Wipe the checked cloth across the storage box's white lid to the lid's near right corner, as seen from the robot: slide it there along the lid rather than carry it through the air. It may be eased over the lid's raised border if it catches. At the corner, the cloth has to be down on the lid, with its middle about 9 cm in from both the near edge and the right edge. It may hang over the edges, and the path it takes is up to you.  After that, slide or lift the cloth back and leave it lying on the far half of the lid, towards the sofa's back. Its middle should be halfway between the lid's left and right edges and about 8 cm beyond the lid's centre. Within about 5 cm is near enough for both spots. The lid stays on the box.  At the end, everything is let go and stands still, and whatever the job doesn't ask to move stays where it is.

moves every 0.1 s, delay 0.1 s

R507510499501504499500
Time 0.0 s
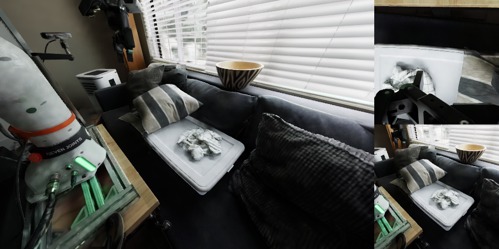C537 R434526387495597474428514568086e378431305

R514520498502509499500
R520529497503512499500
R521530497504512498500
R517525498503510498500
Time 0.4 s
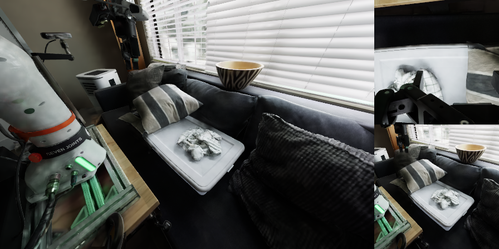C537 R440535386493597478438513577086e379431308

R517526497503511498500
R520527499503513498500
R519526498504511499500
R518526498503510499500
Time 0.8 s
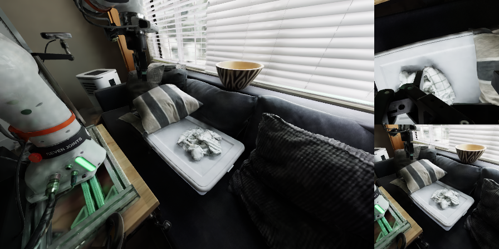C537 R447546385493598483452511587086e382429312

R519526498503512498500
R518527498503511498500
R519527497503511498500
R519526497503512498500
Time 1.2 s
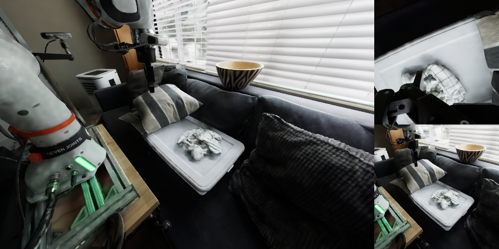C537 R455556384493599489468508594086e389428318

R519526497503510498500
R519527498503511498500
R520527498503512497500
R519526497503511498500
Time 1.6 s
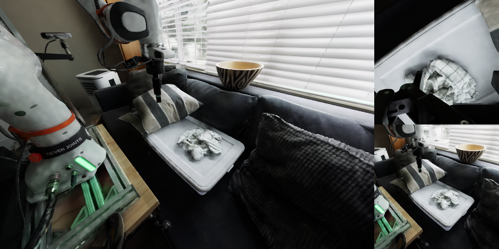C537 R462567383494600494485505599086e397428324

R519527497503511498500
R519527498503512498500
R517526498503510498500
R518528498503510498500
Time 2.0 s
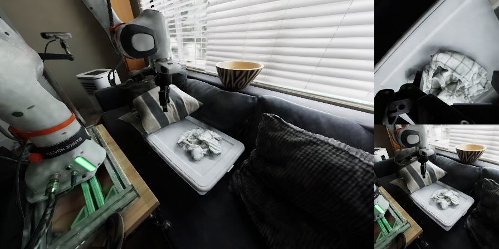C537 R470578381496600499502501600086e409430330

R519528498503512498500
R517527498503511498500
R516528499503511498500
R515529499504512498500
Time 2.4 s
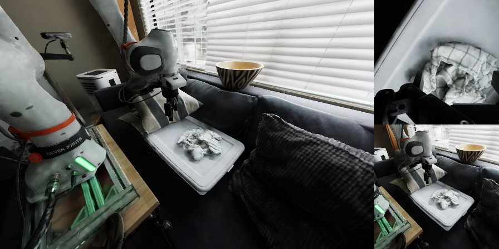C537 R477591380499600504521496598086e424435337

R514529499503511498500
R515530498503511498500
R514528500503511498500
R512527500503510498500
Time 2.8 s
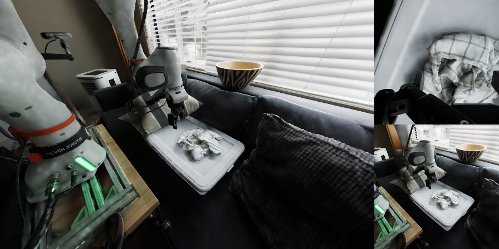C537 R483603379503600508537491592086e436441342

R507517500502506499500
R505512501502505499500
R505511501502506499500
R505516500502505499500
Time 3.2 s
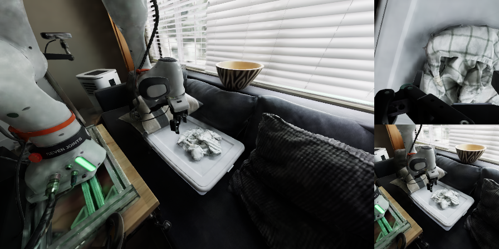C537 R485609378505599510544488589086e443446345

R504514501501504499500
R504508501501503500500
R503506501501503500500
R503507500501503499500
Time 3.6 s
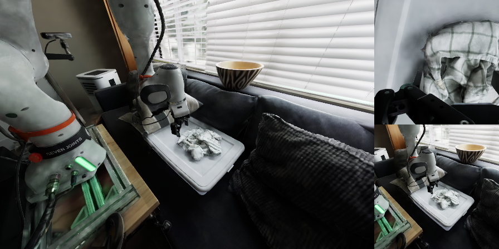C537 R486614378506599512549487586086e448451346

R503508500501503499500
R502508501
R502505501501502500500
R502502500
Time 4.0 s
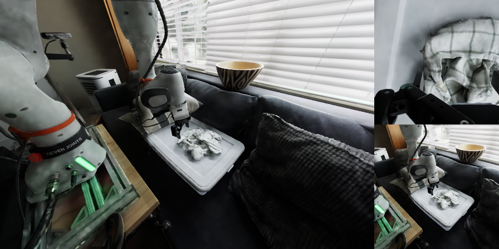C537 R487617378507599512552486584086e450454346

hold
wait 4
R501503500
R501506499
R502508499
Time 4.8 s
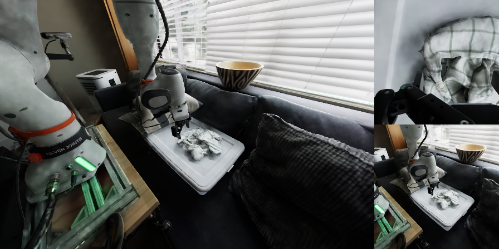C537 R487618378507599513553485584086e452455346

R503508499
R503507499
R502506499
R502506499500501499500
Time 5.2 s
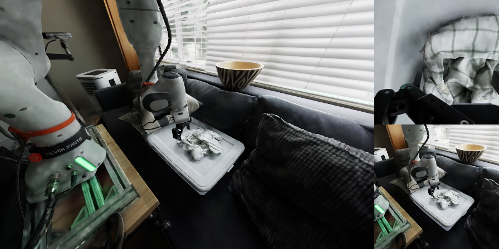C537 R488621377507599513553485584086e454458346

R502507499
R502508499
R502508499
R502507500
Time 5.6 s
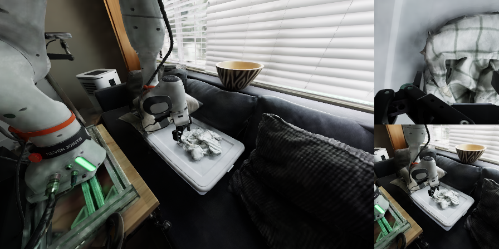C537 R488623377508599513554485583086e456460347

R502506499
R502507499
R502507499
R501508500500501500500
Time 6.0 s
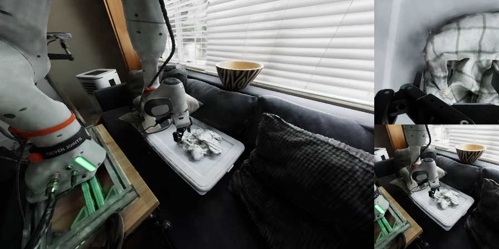C537 R489626377508599513554485583086e458463347

R501508500
R502508500
R502506499
R502506499
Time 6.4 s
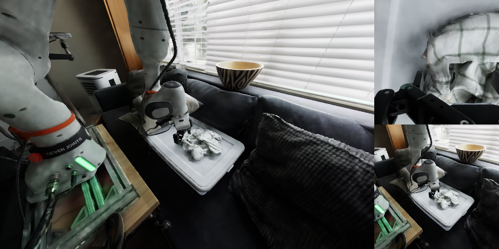C537 R489629377508599513555485582086e459465348

R501507499
R501508500
R501508500500501500500
R501507500
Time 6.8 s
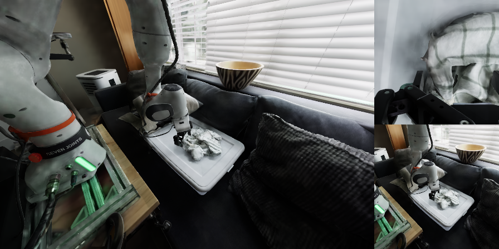C537 R489632377508599513555485582086e461468349

R501506500
R501504500500500500460
R501501500500500500460
R501500499500500500460
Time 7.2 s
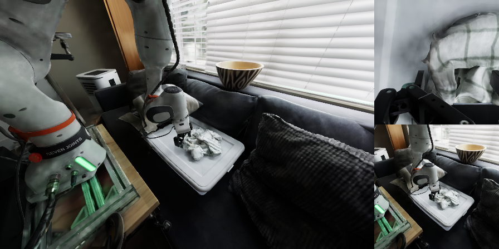C537 R489634377508599513555485582079e462470349

R501500499500500500460
R501500500500500500460
R501500500500500500460
R501500500500500500460
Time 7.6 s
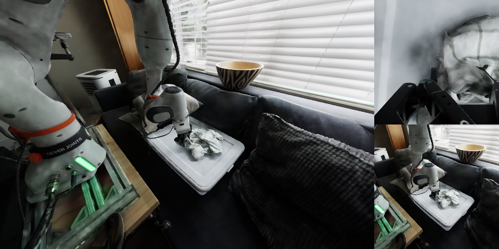C537 R489634377508599513555485582053e462470349

R500500500499500500460
R500500500499500500460
hold
hold
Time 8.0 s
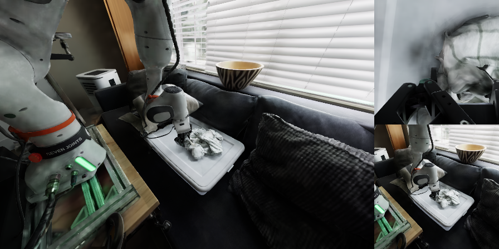C537 R489634377508599512555485582053e462470349

hold
hold
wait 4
R497491496499499497490
R493482492498498495490
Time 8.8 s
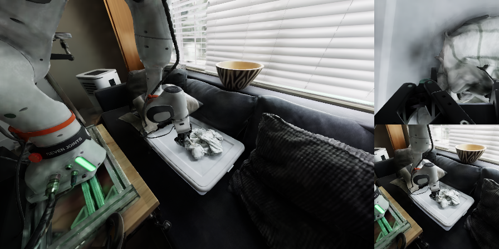C537 R489633376509599512555485582051e460467350

R485473485497498493460
R481471481496497494460
R479477476496497494460
R479482476497497495460
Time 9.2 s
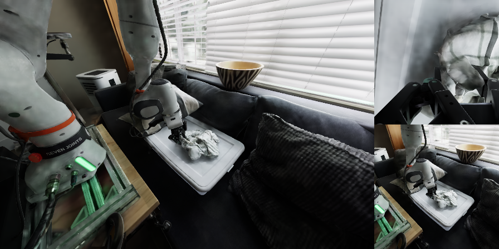C537 R483623370517598508551485585044e454461352

R485491482498498496490
R485495481498498496490
R483497478497497495490
R482499480498498496490
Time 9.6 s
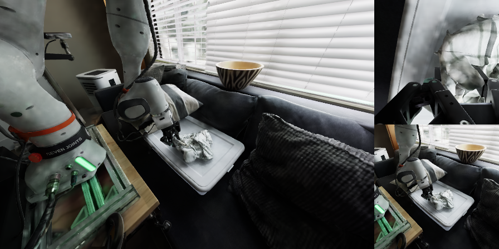C537 R476619362522597504546485587044e451458353

R482501480499498498490
R484501479500498500490
R485500479
R490500477501498500490
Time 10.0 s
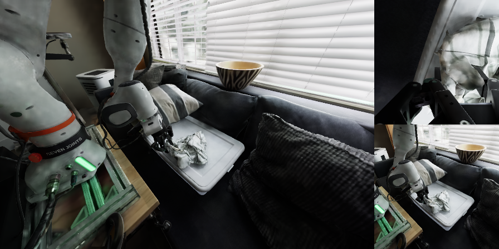C537 R467619351524597503544487589044e455461352

R494501473501497500490
R495502475
R503501476501498500490
R513501476500496500490
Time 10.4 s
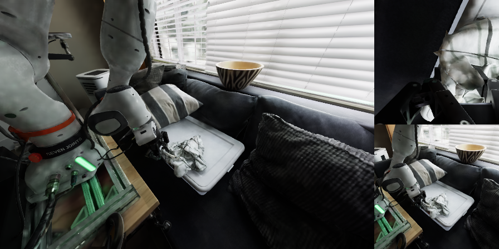C537 R466619342524597504541486590044e460464345

R511501478
R515501479500498501490
R521501480500497501490
R520501483
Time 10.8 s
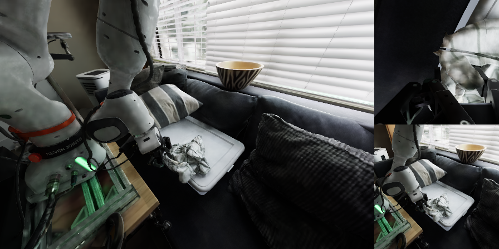C537 R472619332523597504537488592044e462463335

R518502481501499500490
R516504483500498500490
R518506482
R511505490500498501490
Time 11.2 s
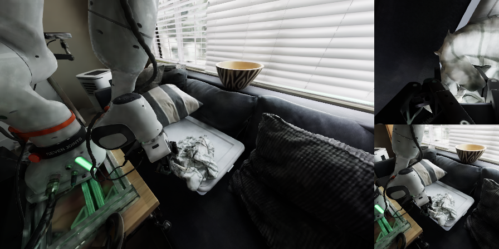C537 R480620323523597504535488593044e462461327

R506505494502498503490
R506507495503499504490
R511506492503499504490
R508505494503499503490
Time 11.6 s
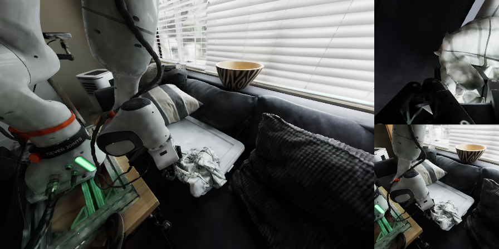C537 R482622321519598506534488593044e462461322

R504504498502499503490
R504504499502500503490
R505504498502500503490
R505503497502499502490
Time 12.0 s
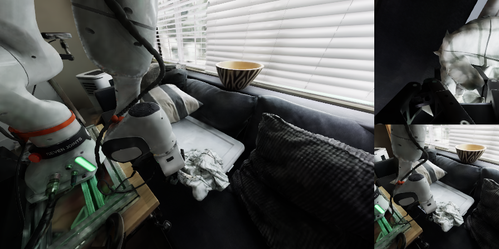C537 R484623319515599508534487593044e462461315

R504503497
R502502500
R501501502
R500501502
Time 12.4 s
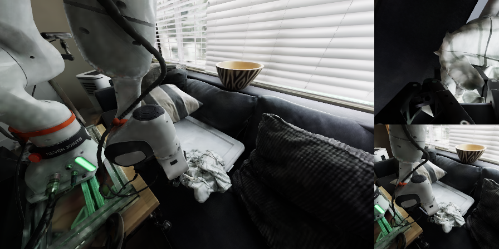C537 R485624318514599509533487593044e462460312

hold
hold
hold
R500504501502500502490
R500507500502500504490
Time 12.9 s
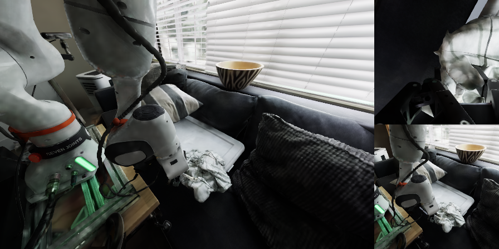C537 R485624318513599510533486593044e462461311

R501506499502500503490
R501505500502500502490
R499507503502500503490
R500506500501500503490
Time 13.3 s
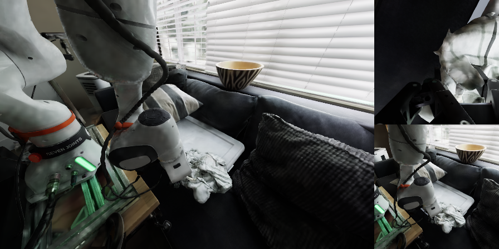C537 R485627318508599513534485593044e462462306

R501505499501500503490
R500506501502500503490
R500506501502500503490
R500504501
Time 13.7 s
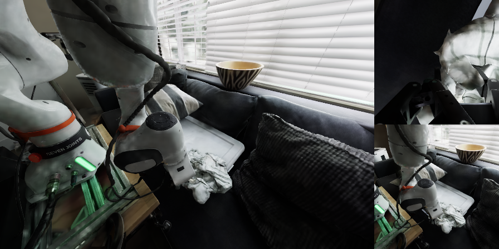C537 R485629318505599514534485593044e462463303

R500502501
hold
hold
hold
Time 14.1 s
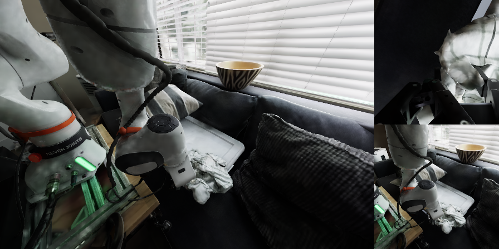C537 R485629318504599515534485593044e461463301

R502490509
R504479517500501500490
R505462527
R505454529499501500490
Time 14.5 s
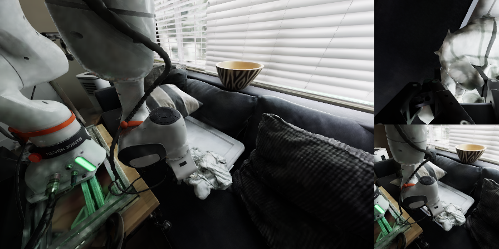C537 R487624323504599515535484592044e458459303

R505451531501502499490
R506453530504502497490
R505455530506501496490
R505456530507501495490
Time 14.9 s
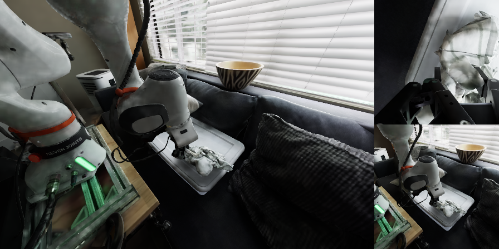C537 R491603339509598520536479591044e442443304

R506458534507502495490
R506460537507502495490
R506470535505501496490
R506479529504501497490
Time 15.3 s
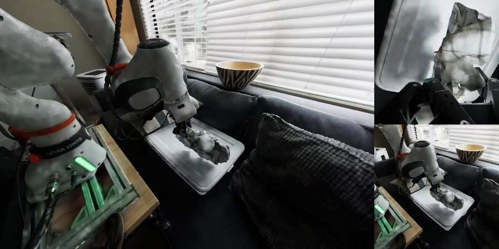C537 R494587354517594529536467587044e431438300

R506484529503501498490
R504490517
R504494518501500499490
R506494524502500498490
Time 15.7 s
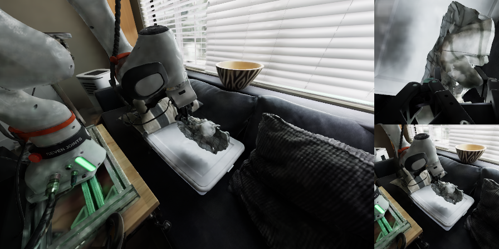C537 R496582363519593532536463586044e430437302

R508492535503501498490
R505496520
R506500516500501498490
R507501523501501498490
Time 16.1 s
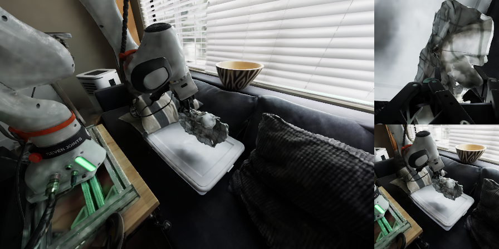C537 R499580374521591535536459584044e433437307

R509499537
R507499521
R509501515500501499490
R508502521501501498490
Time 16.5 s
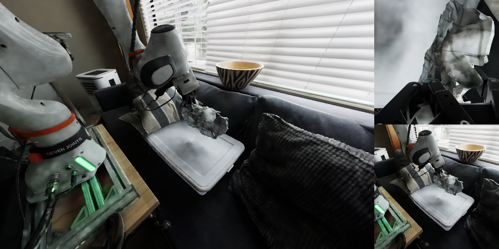C537 R502579386522591536536458583044e437438316

R509501537502501498490
R506500524
R509500517501501499490
R509502521501501499490
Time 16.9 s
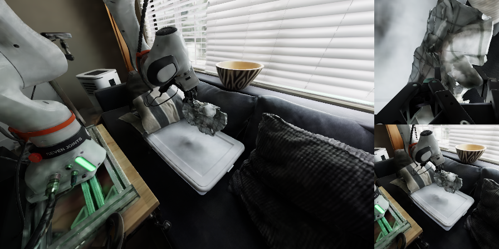C537 R505580397524589538536455582044e440441325

R510501536502500498490
R506500524
R508501518501501499490
R510503521
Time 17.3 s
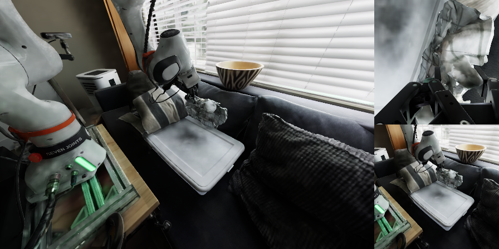C537 R507580408525588540536453581044e443443333

R510502537502501498490
R506501524
R505509515499501499490
R504517517498501501490
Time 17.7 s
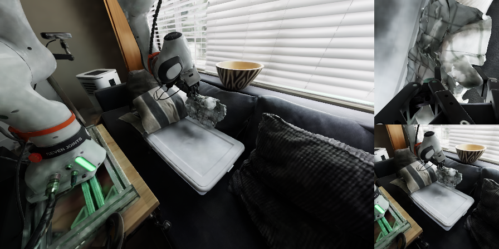C537 R510582419526588540537452580044e445447341

R502518527
R495519507498501502490
R492522481495501503490
R487525474494501503490
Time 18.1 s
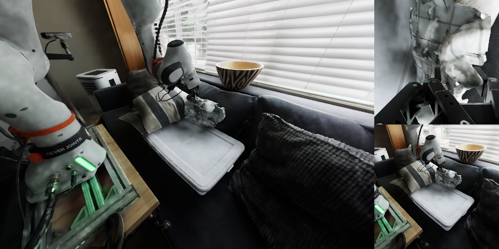C537 R507591422523590537540457581044e446451348

R492515487497500501490
R491516487497501502490
R489520481496501503490
R486525476495501503490
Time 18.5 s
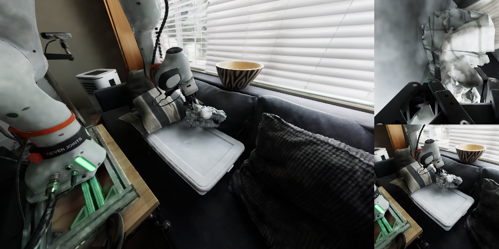C537 R502600416519593531542464583044e447452350

R492514487
R493514486497500501490
R489519481496501503490
R485526476495501503490
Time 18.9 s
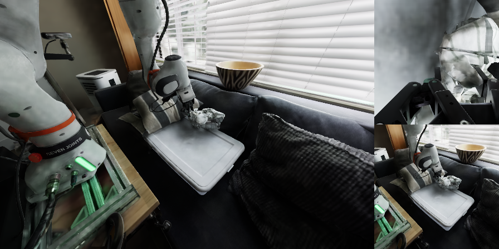C537 R497608409515595526544470584044e449455352

R492515487
R493513487497500501490
R490517482496501503490
R487523477495501503490
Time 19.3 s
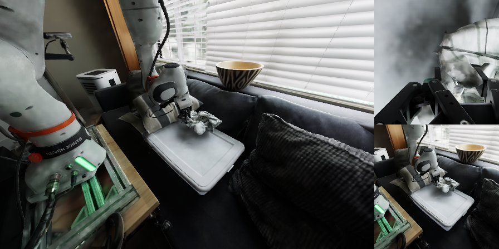C537 R492616403512597521546476585044e450458354

R492516486497500501490
R494511490497500501490
R494511489
R494512488498500501490
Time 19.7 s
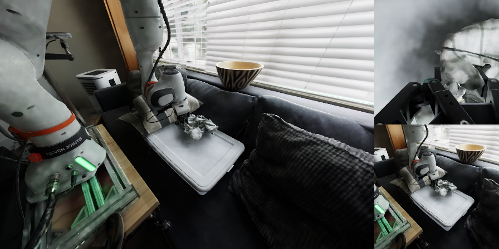C537 R488622398509598516547481586044e452461356

R496510490498500501490
R498506493
R499504494
R499505495499500500490
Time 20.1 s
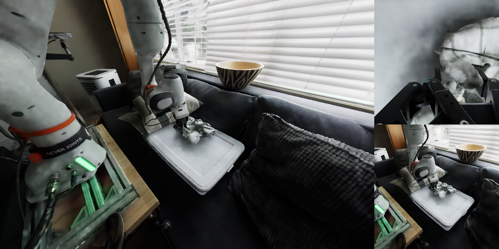C537 R486626395508599515548484586044e453463357

R498504494
R499504495499500500461
R499504495499500500470
R500503496499500500473
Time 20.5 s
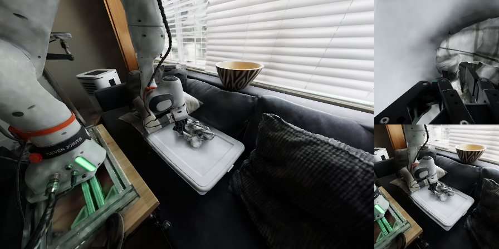C537 R485628393507599514548485586026e453464358

R500502496499500500473
R500501496499500500473
R500501496
R500501496
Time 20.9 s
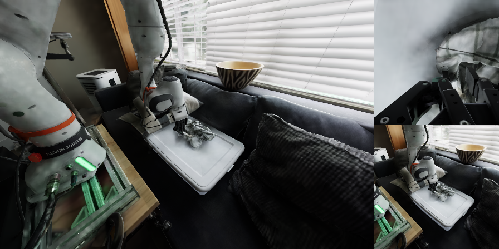C537 R484628393507599513548485586026e453464358

R500501496
R500501497
R500501497
R500501497
R500501497500500500540
R500500497500500500540
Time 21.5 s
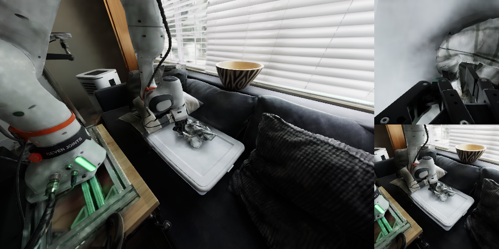C537 R484628393507599513548485586026e453464358

R500499497500500500540
R502497501500500500540
R501494502500500500540
R501491502500500500535
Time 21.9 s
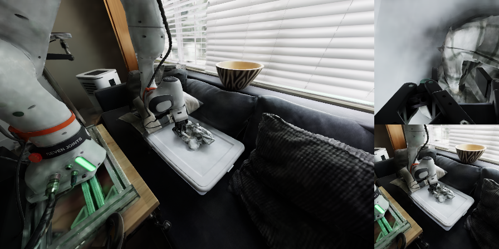C537 R484628392507599512548486586055e453464358

R499479499500500500526
R497469497500500500518
R495454495500500500509
R493448493
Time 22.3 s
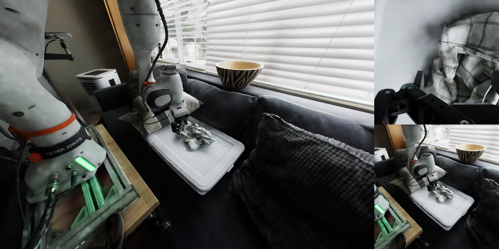C537 R484617391507599512548486587086e446454353

R489445487
R486447483
R490469488
R496490497
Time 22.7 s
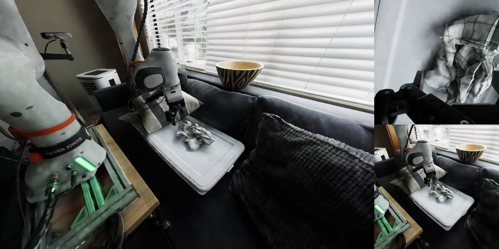C537 R480599387507599512548486586086e434441344

R500504502
R502502502
R501497501
R500498500
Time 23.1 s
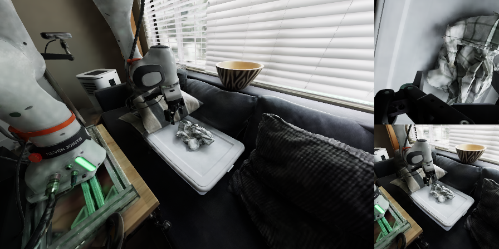C537 R480599386507599512548486586086e432440343

R499499500
hold
hold
hold
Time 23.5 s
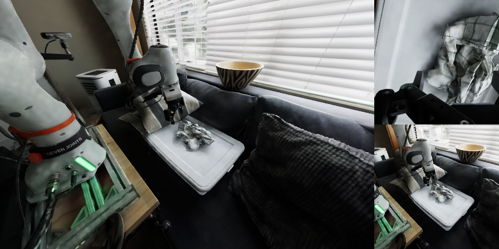C537 R480598387507599512548486587086e432440343

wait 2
R510502505499501501500
R520503510498503501500
R530506516497504502500
R531509517496504502500
R525508513496503502500
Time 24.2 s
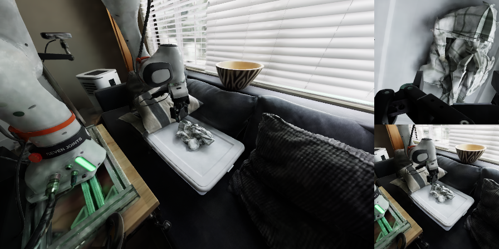C537 R488599391505599510552489585086e435442346

R525510512496503502500
R523512512496503502500
R524514511496503502500
R514509506
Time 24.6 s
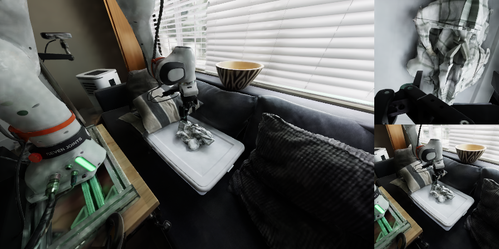C537 R499604397502600504557495582086e440448353

R509508503
R507510502498501501500
R509513504
R509511504498502501500
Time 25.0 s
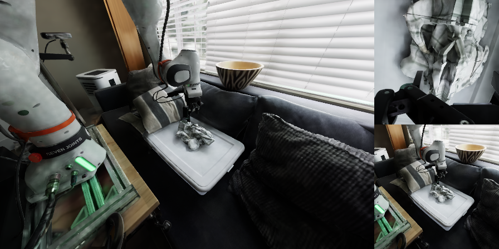C537 R502608398501600502558498582086e443452356

R506507502
R505506501
R505507501499501500500
R506508501
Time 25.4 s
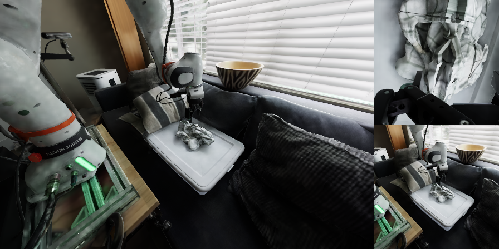C537 R504610399500600502559499581086e445455358

R506507502498501500500
R504504501
R502502500
hold
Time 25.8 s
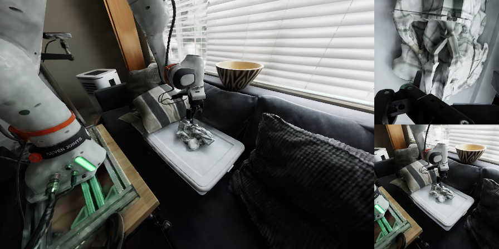C537 R505612400500600500560500580086e446457359

R501501498
hold
hold
R500504499
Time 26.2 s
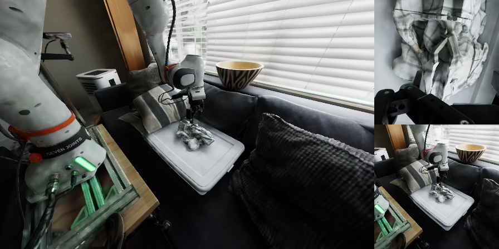C537 R505612400500600500560500580086e446457359

R499506500
R499508500500501500500
R499508501
R499508501
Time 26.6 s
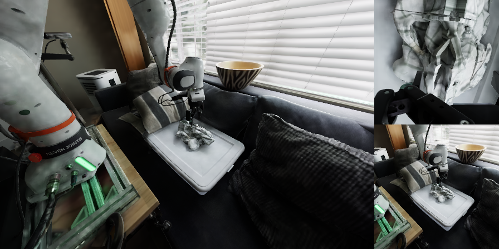C537 R505614399500600500560500580086e446459360

R499507502500501500500
R500505502
R500505501
R500506500501501500500
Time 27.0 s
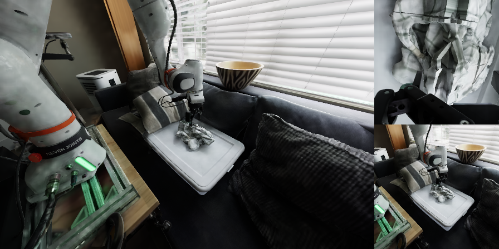C537 R504616400500600499561501579086e447460361

R500508500
R500508501500502500500
R500507502
R500507502
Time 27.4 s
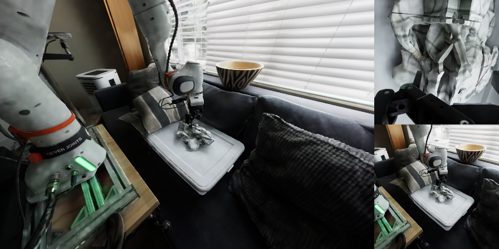C537 R504620400500600499563501578086e448462362

R500505500
R501505500
R500506501501501500500
R500508501
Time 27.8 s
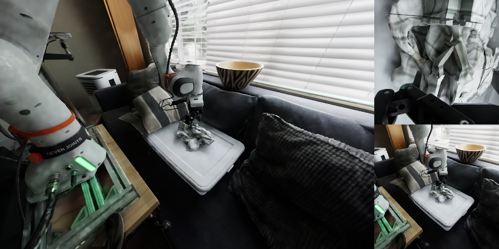C537 R504622399500600499563501578086e449464363

R500509501501502500500
R501508501
R501507502
R500505502
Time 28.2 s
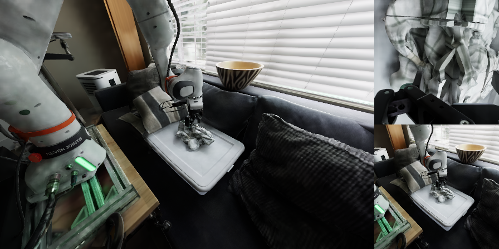C537 R503624399500600500564500577086e450466364

R501505501
R501506501500501500500
R501508501
R501508502500502500500
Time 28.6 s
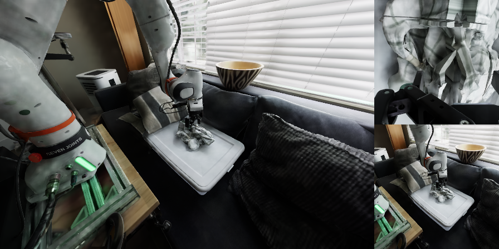C537 R503627399499600500565501576086e451467364

R500508501
R501508501
R501505501
R501505501
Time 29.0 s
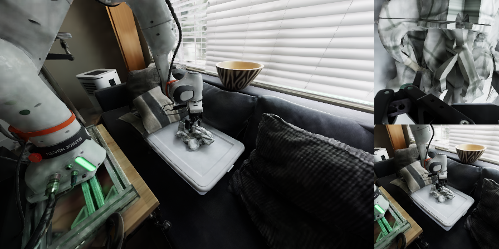C537 R503630399499600499566501575086e452470365

R500505501500501500500
R500508501
R501509502500502500500
R501508501
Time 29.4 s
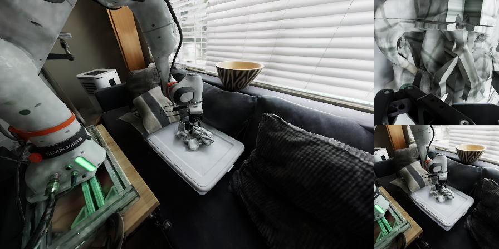C537 R503632399499600499567501574086e453471366

R501508501
R500506501
R500505500500501500460
R500500500500500500460
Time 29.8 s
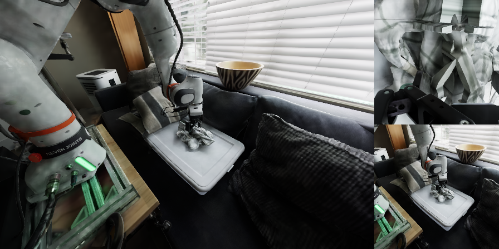C537 R504634400499600499568501573084e453473367

R500500500500500500460
R500501501500500500460
R499502500500500500465
R499502501500500499474
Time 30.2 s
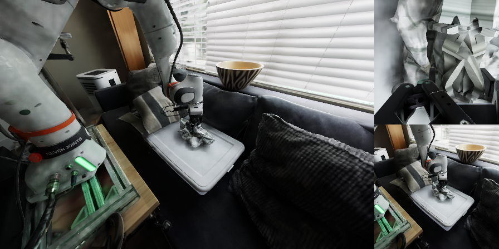C537 R504632399498600499568502573048e453472366

R499502501501500499482
R500501500501500499483
R500502500500500500483
hold
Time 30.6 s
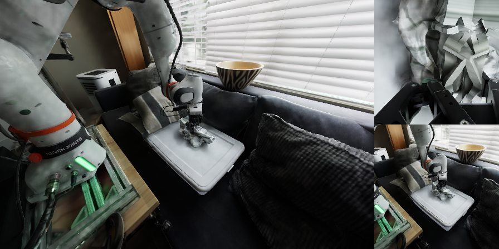C537 R503632399499600499568501574046e452472366

hold
hold
hold
hold
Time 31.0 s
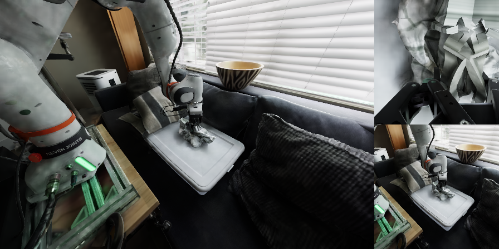C537 R503632399499600499568502574046e452472366

hold
hold
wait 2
R501496501
R502490502
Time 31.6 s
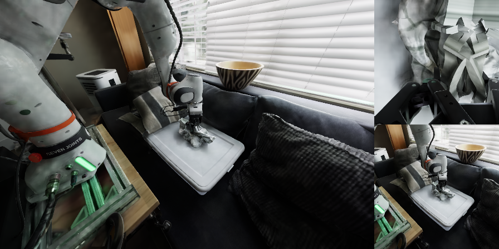C537 R503632399499600499568502574046e452471366

R507484507
R511481510
R514489512
R513498510
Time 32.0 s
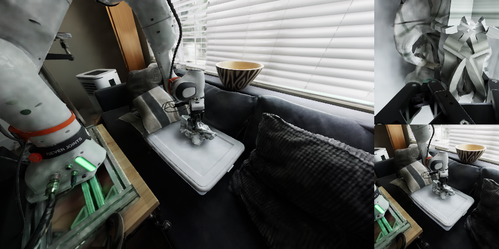C537 R507626402499600499568501574045e451469366

R510504509
R506503505
R505503505
R504506503
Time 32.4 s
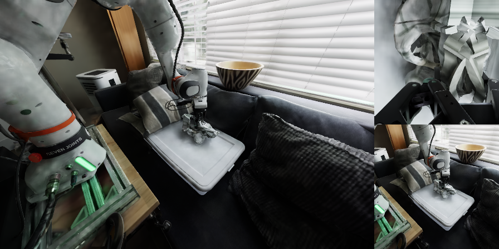C537 R510627405499600499568502574045e452471367

R505508504
R506508504
R507509505
R508511506
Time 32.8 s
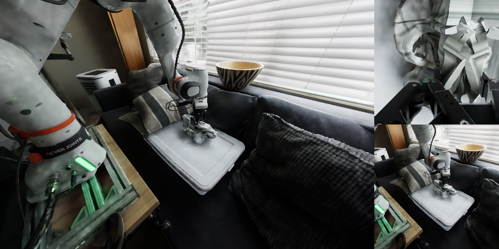C537 R510628405498600498567503574045e452473367

R508511506
R508510506
R507510506502501498490
R507510505502501498490
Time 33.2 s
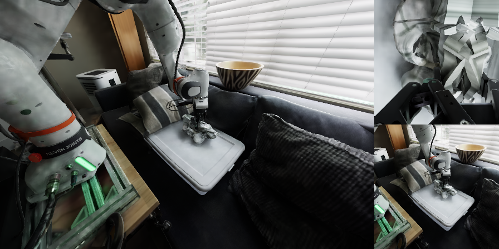C537 R510629406497600497567504574045e452473367

R507509505502501498490
R507509506502501498490
R506509506502501498490
R506509506502501497490
R506509505502501497490
R506509505502501498490
R506509506
R506509506
R506509505
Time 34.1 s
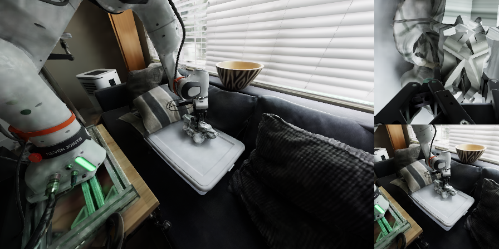C537 R511629406497600498568504574045e453473367

R506509505
R506509505
R506509506
R506509506
R506509505
R506509505
R506505506502500498540
R507501506502500498540
R509500508502500498540
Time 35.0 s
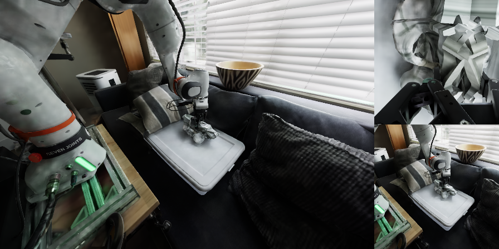C537 R511629406498600498568503574050e453474368

R508499507501501499532
R506495506500501500523
R503491504500500500515
R502479502500500500506
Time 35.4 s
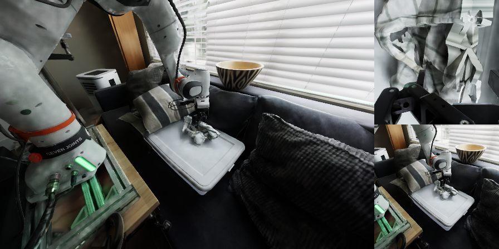C537 R514628409499600499568501573086e452473367

R500469500
R495455495
R492447492
R483447484
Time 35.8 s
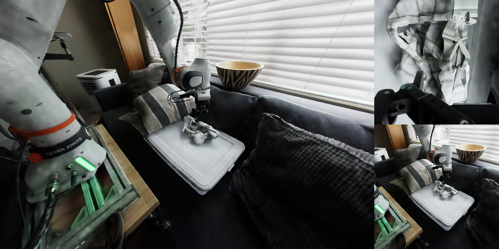C537 R514614408499600500568501573086e448465364

R477451478
R483475484
R494493494
R502505501
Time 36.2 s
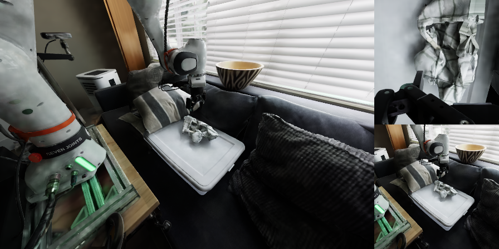C537 R507599402499600499568501573086e439450357

R502502501
R500497500
R499497499
hold
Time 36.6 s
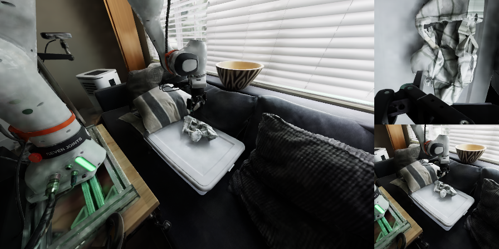C537 R508599403499600499568501573086e440451358

hold
hold
hold
hold
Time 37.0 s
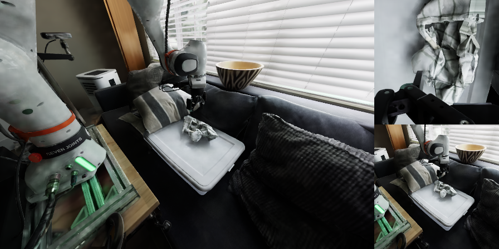C537 R508599403499600499568501573086e440451358

hold
hold
hold
hold
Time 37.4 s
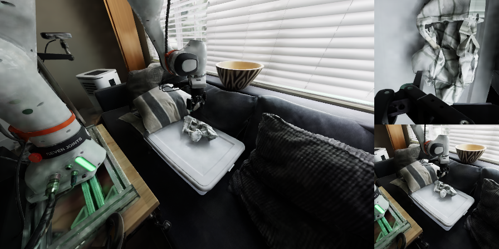C537 R508599403499600499568501573086e440451358

hold
hold
hold
hold
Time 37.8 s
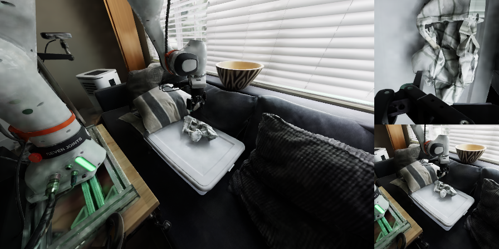C537 R508599403499600499568501573086e440451358

hold
hold
hold
hold
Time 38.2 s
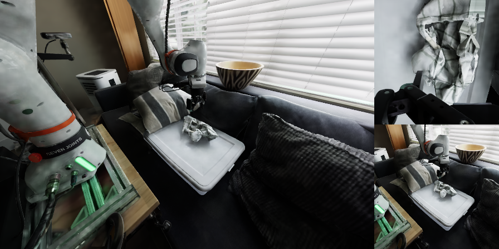C537 R508599403499600499568501573086e440451358

done
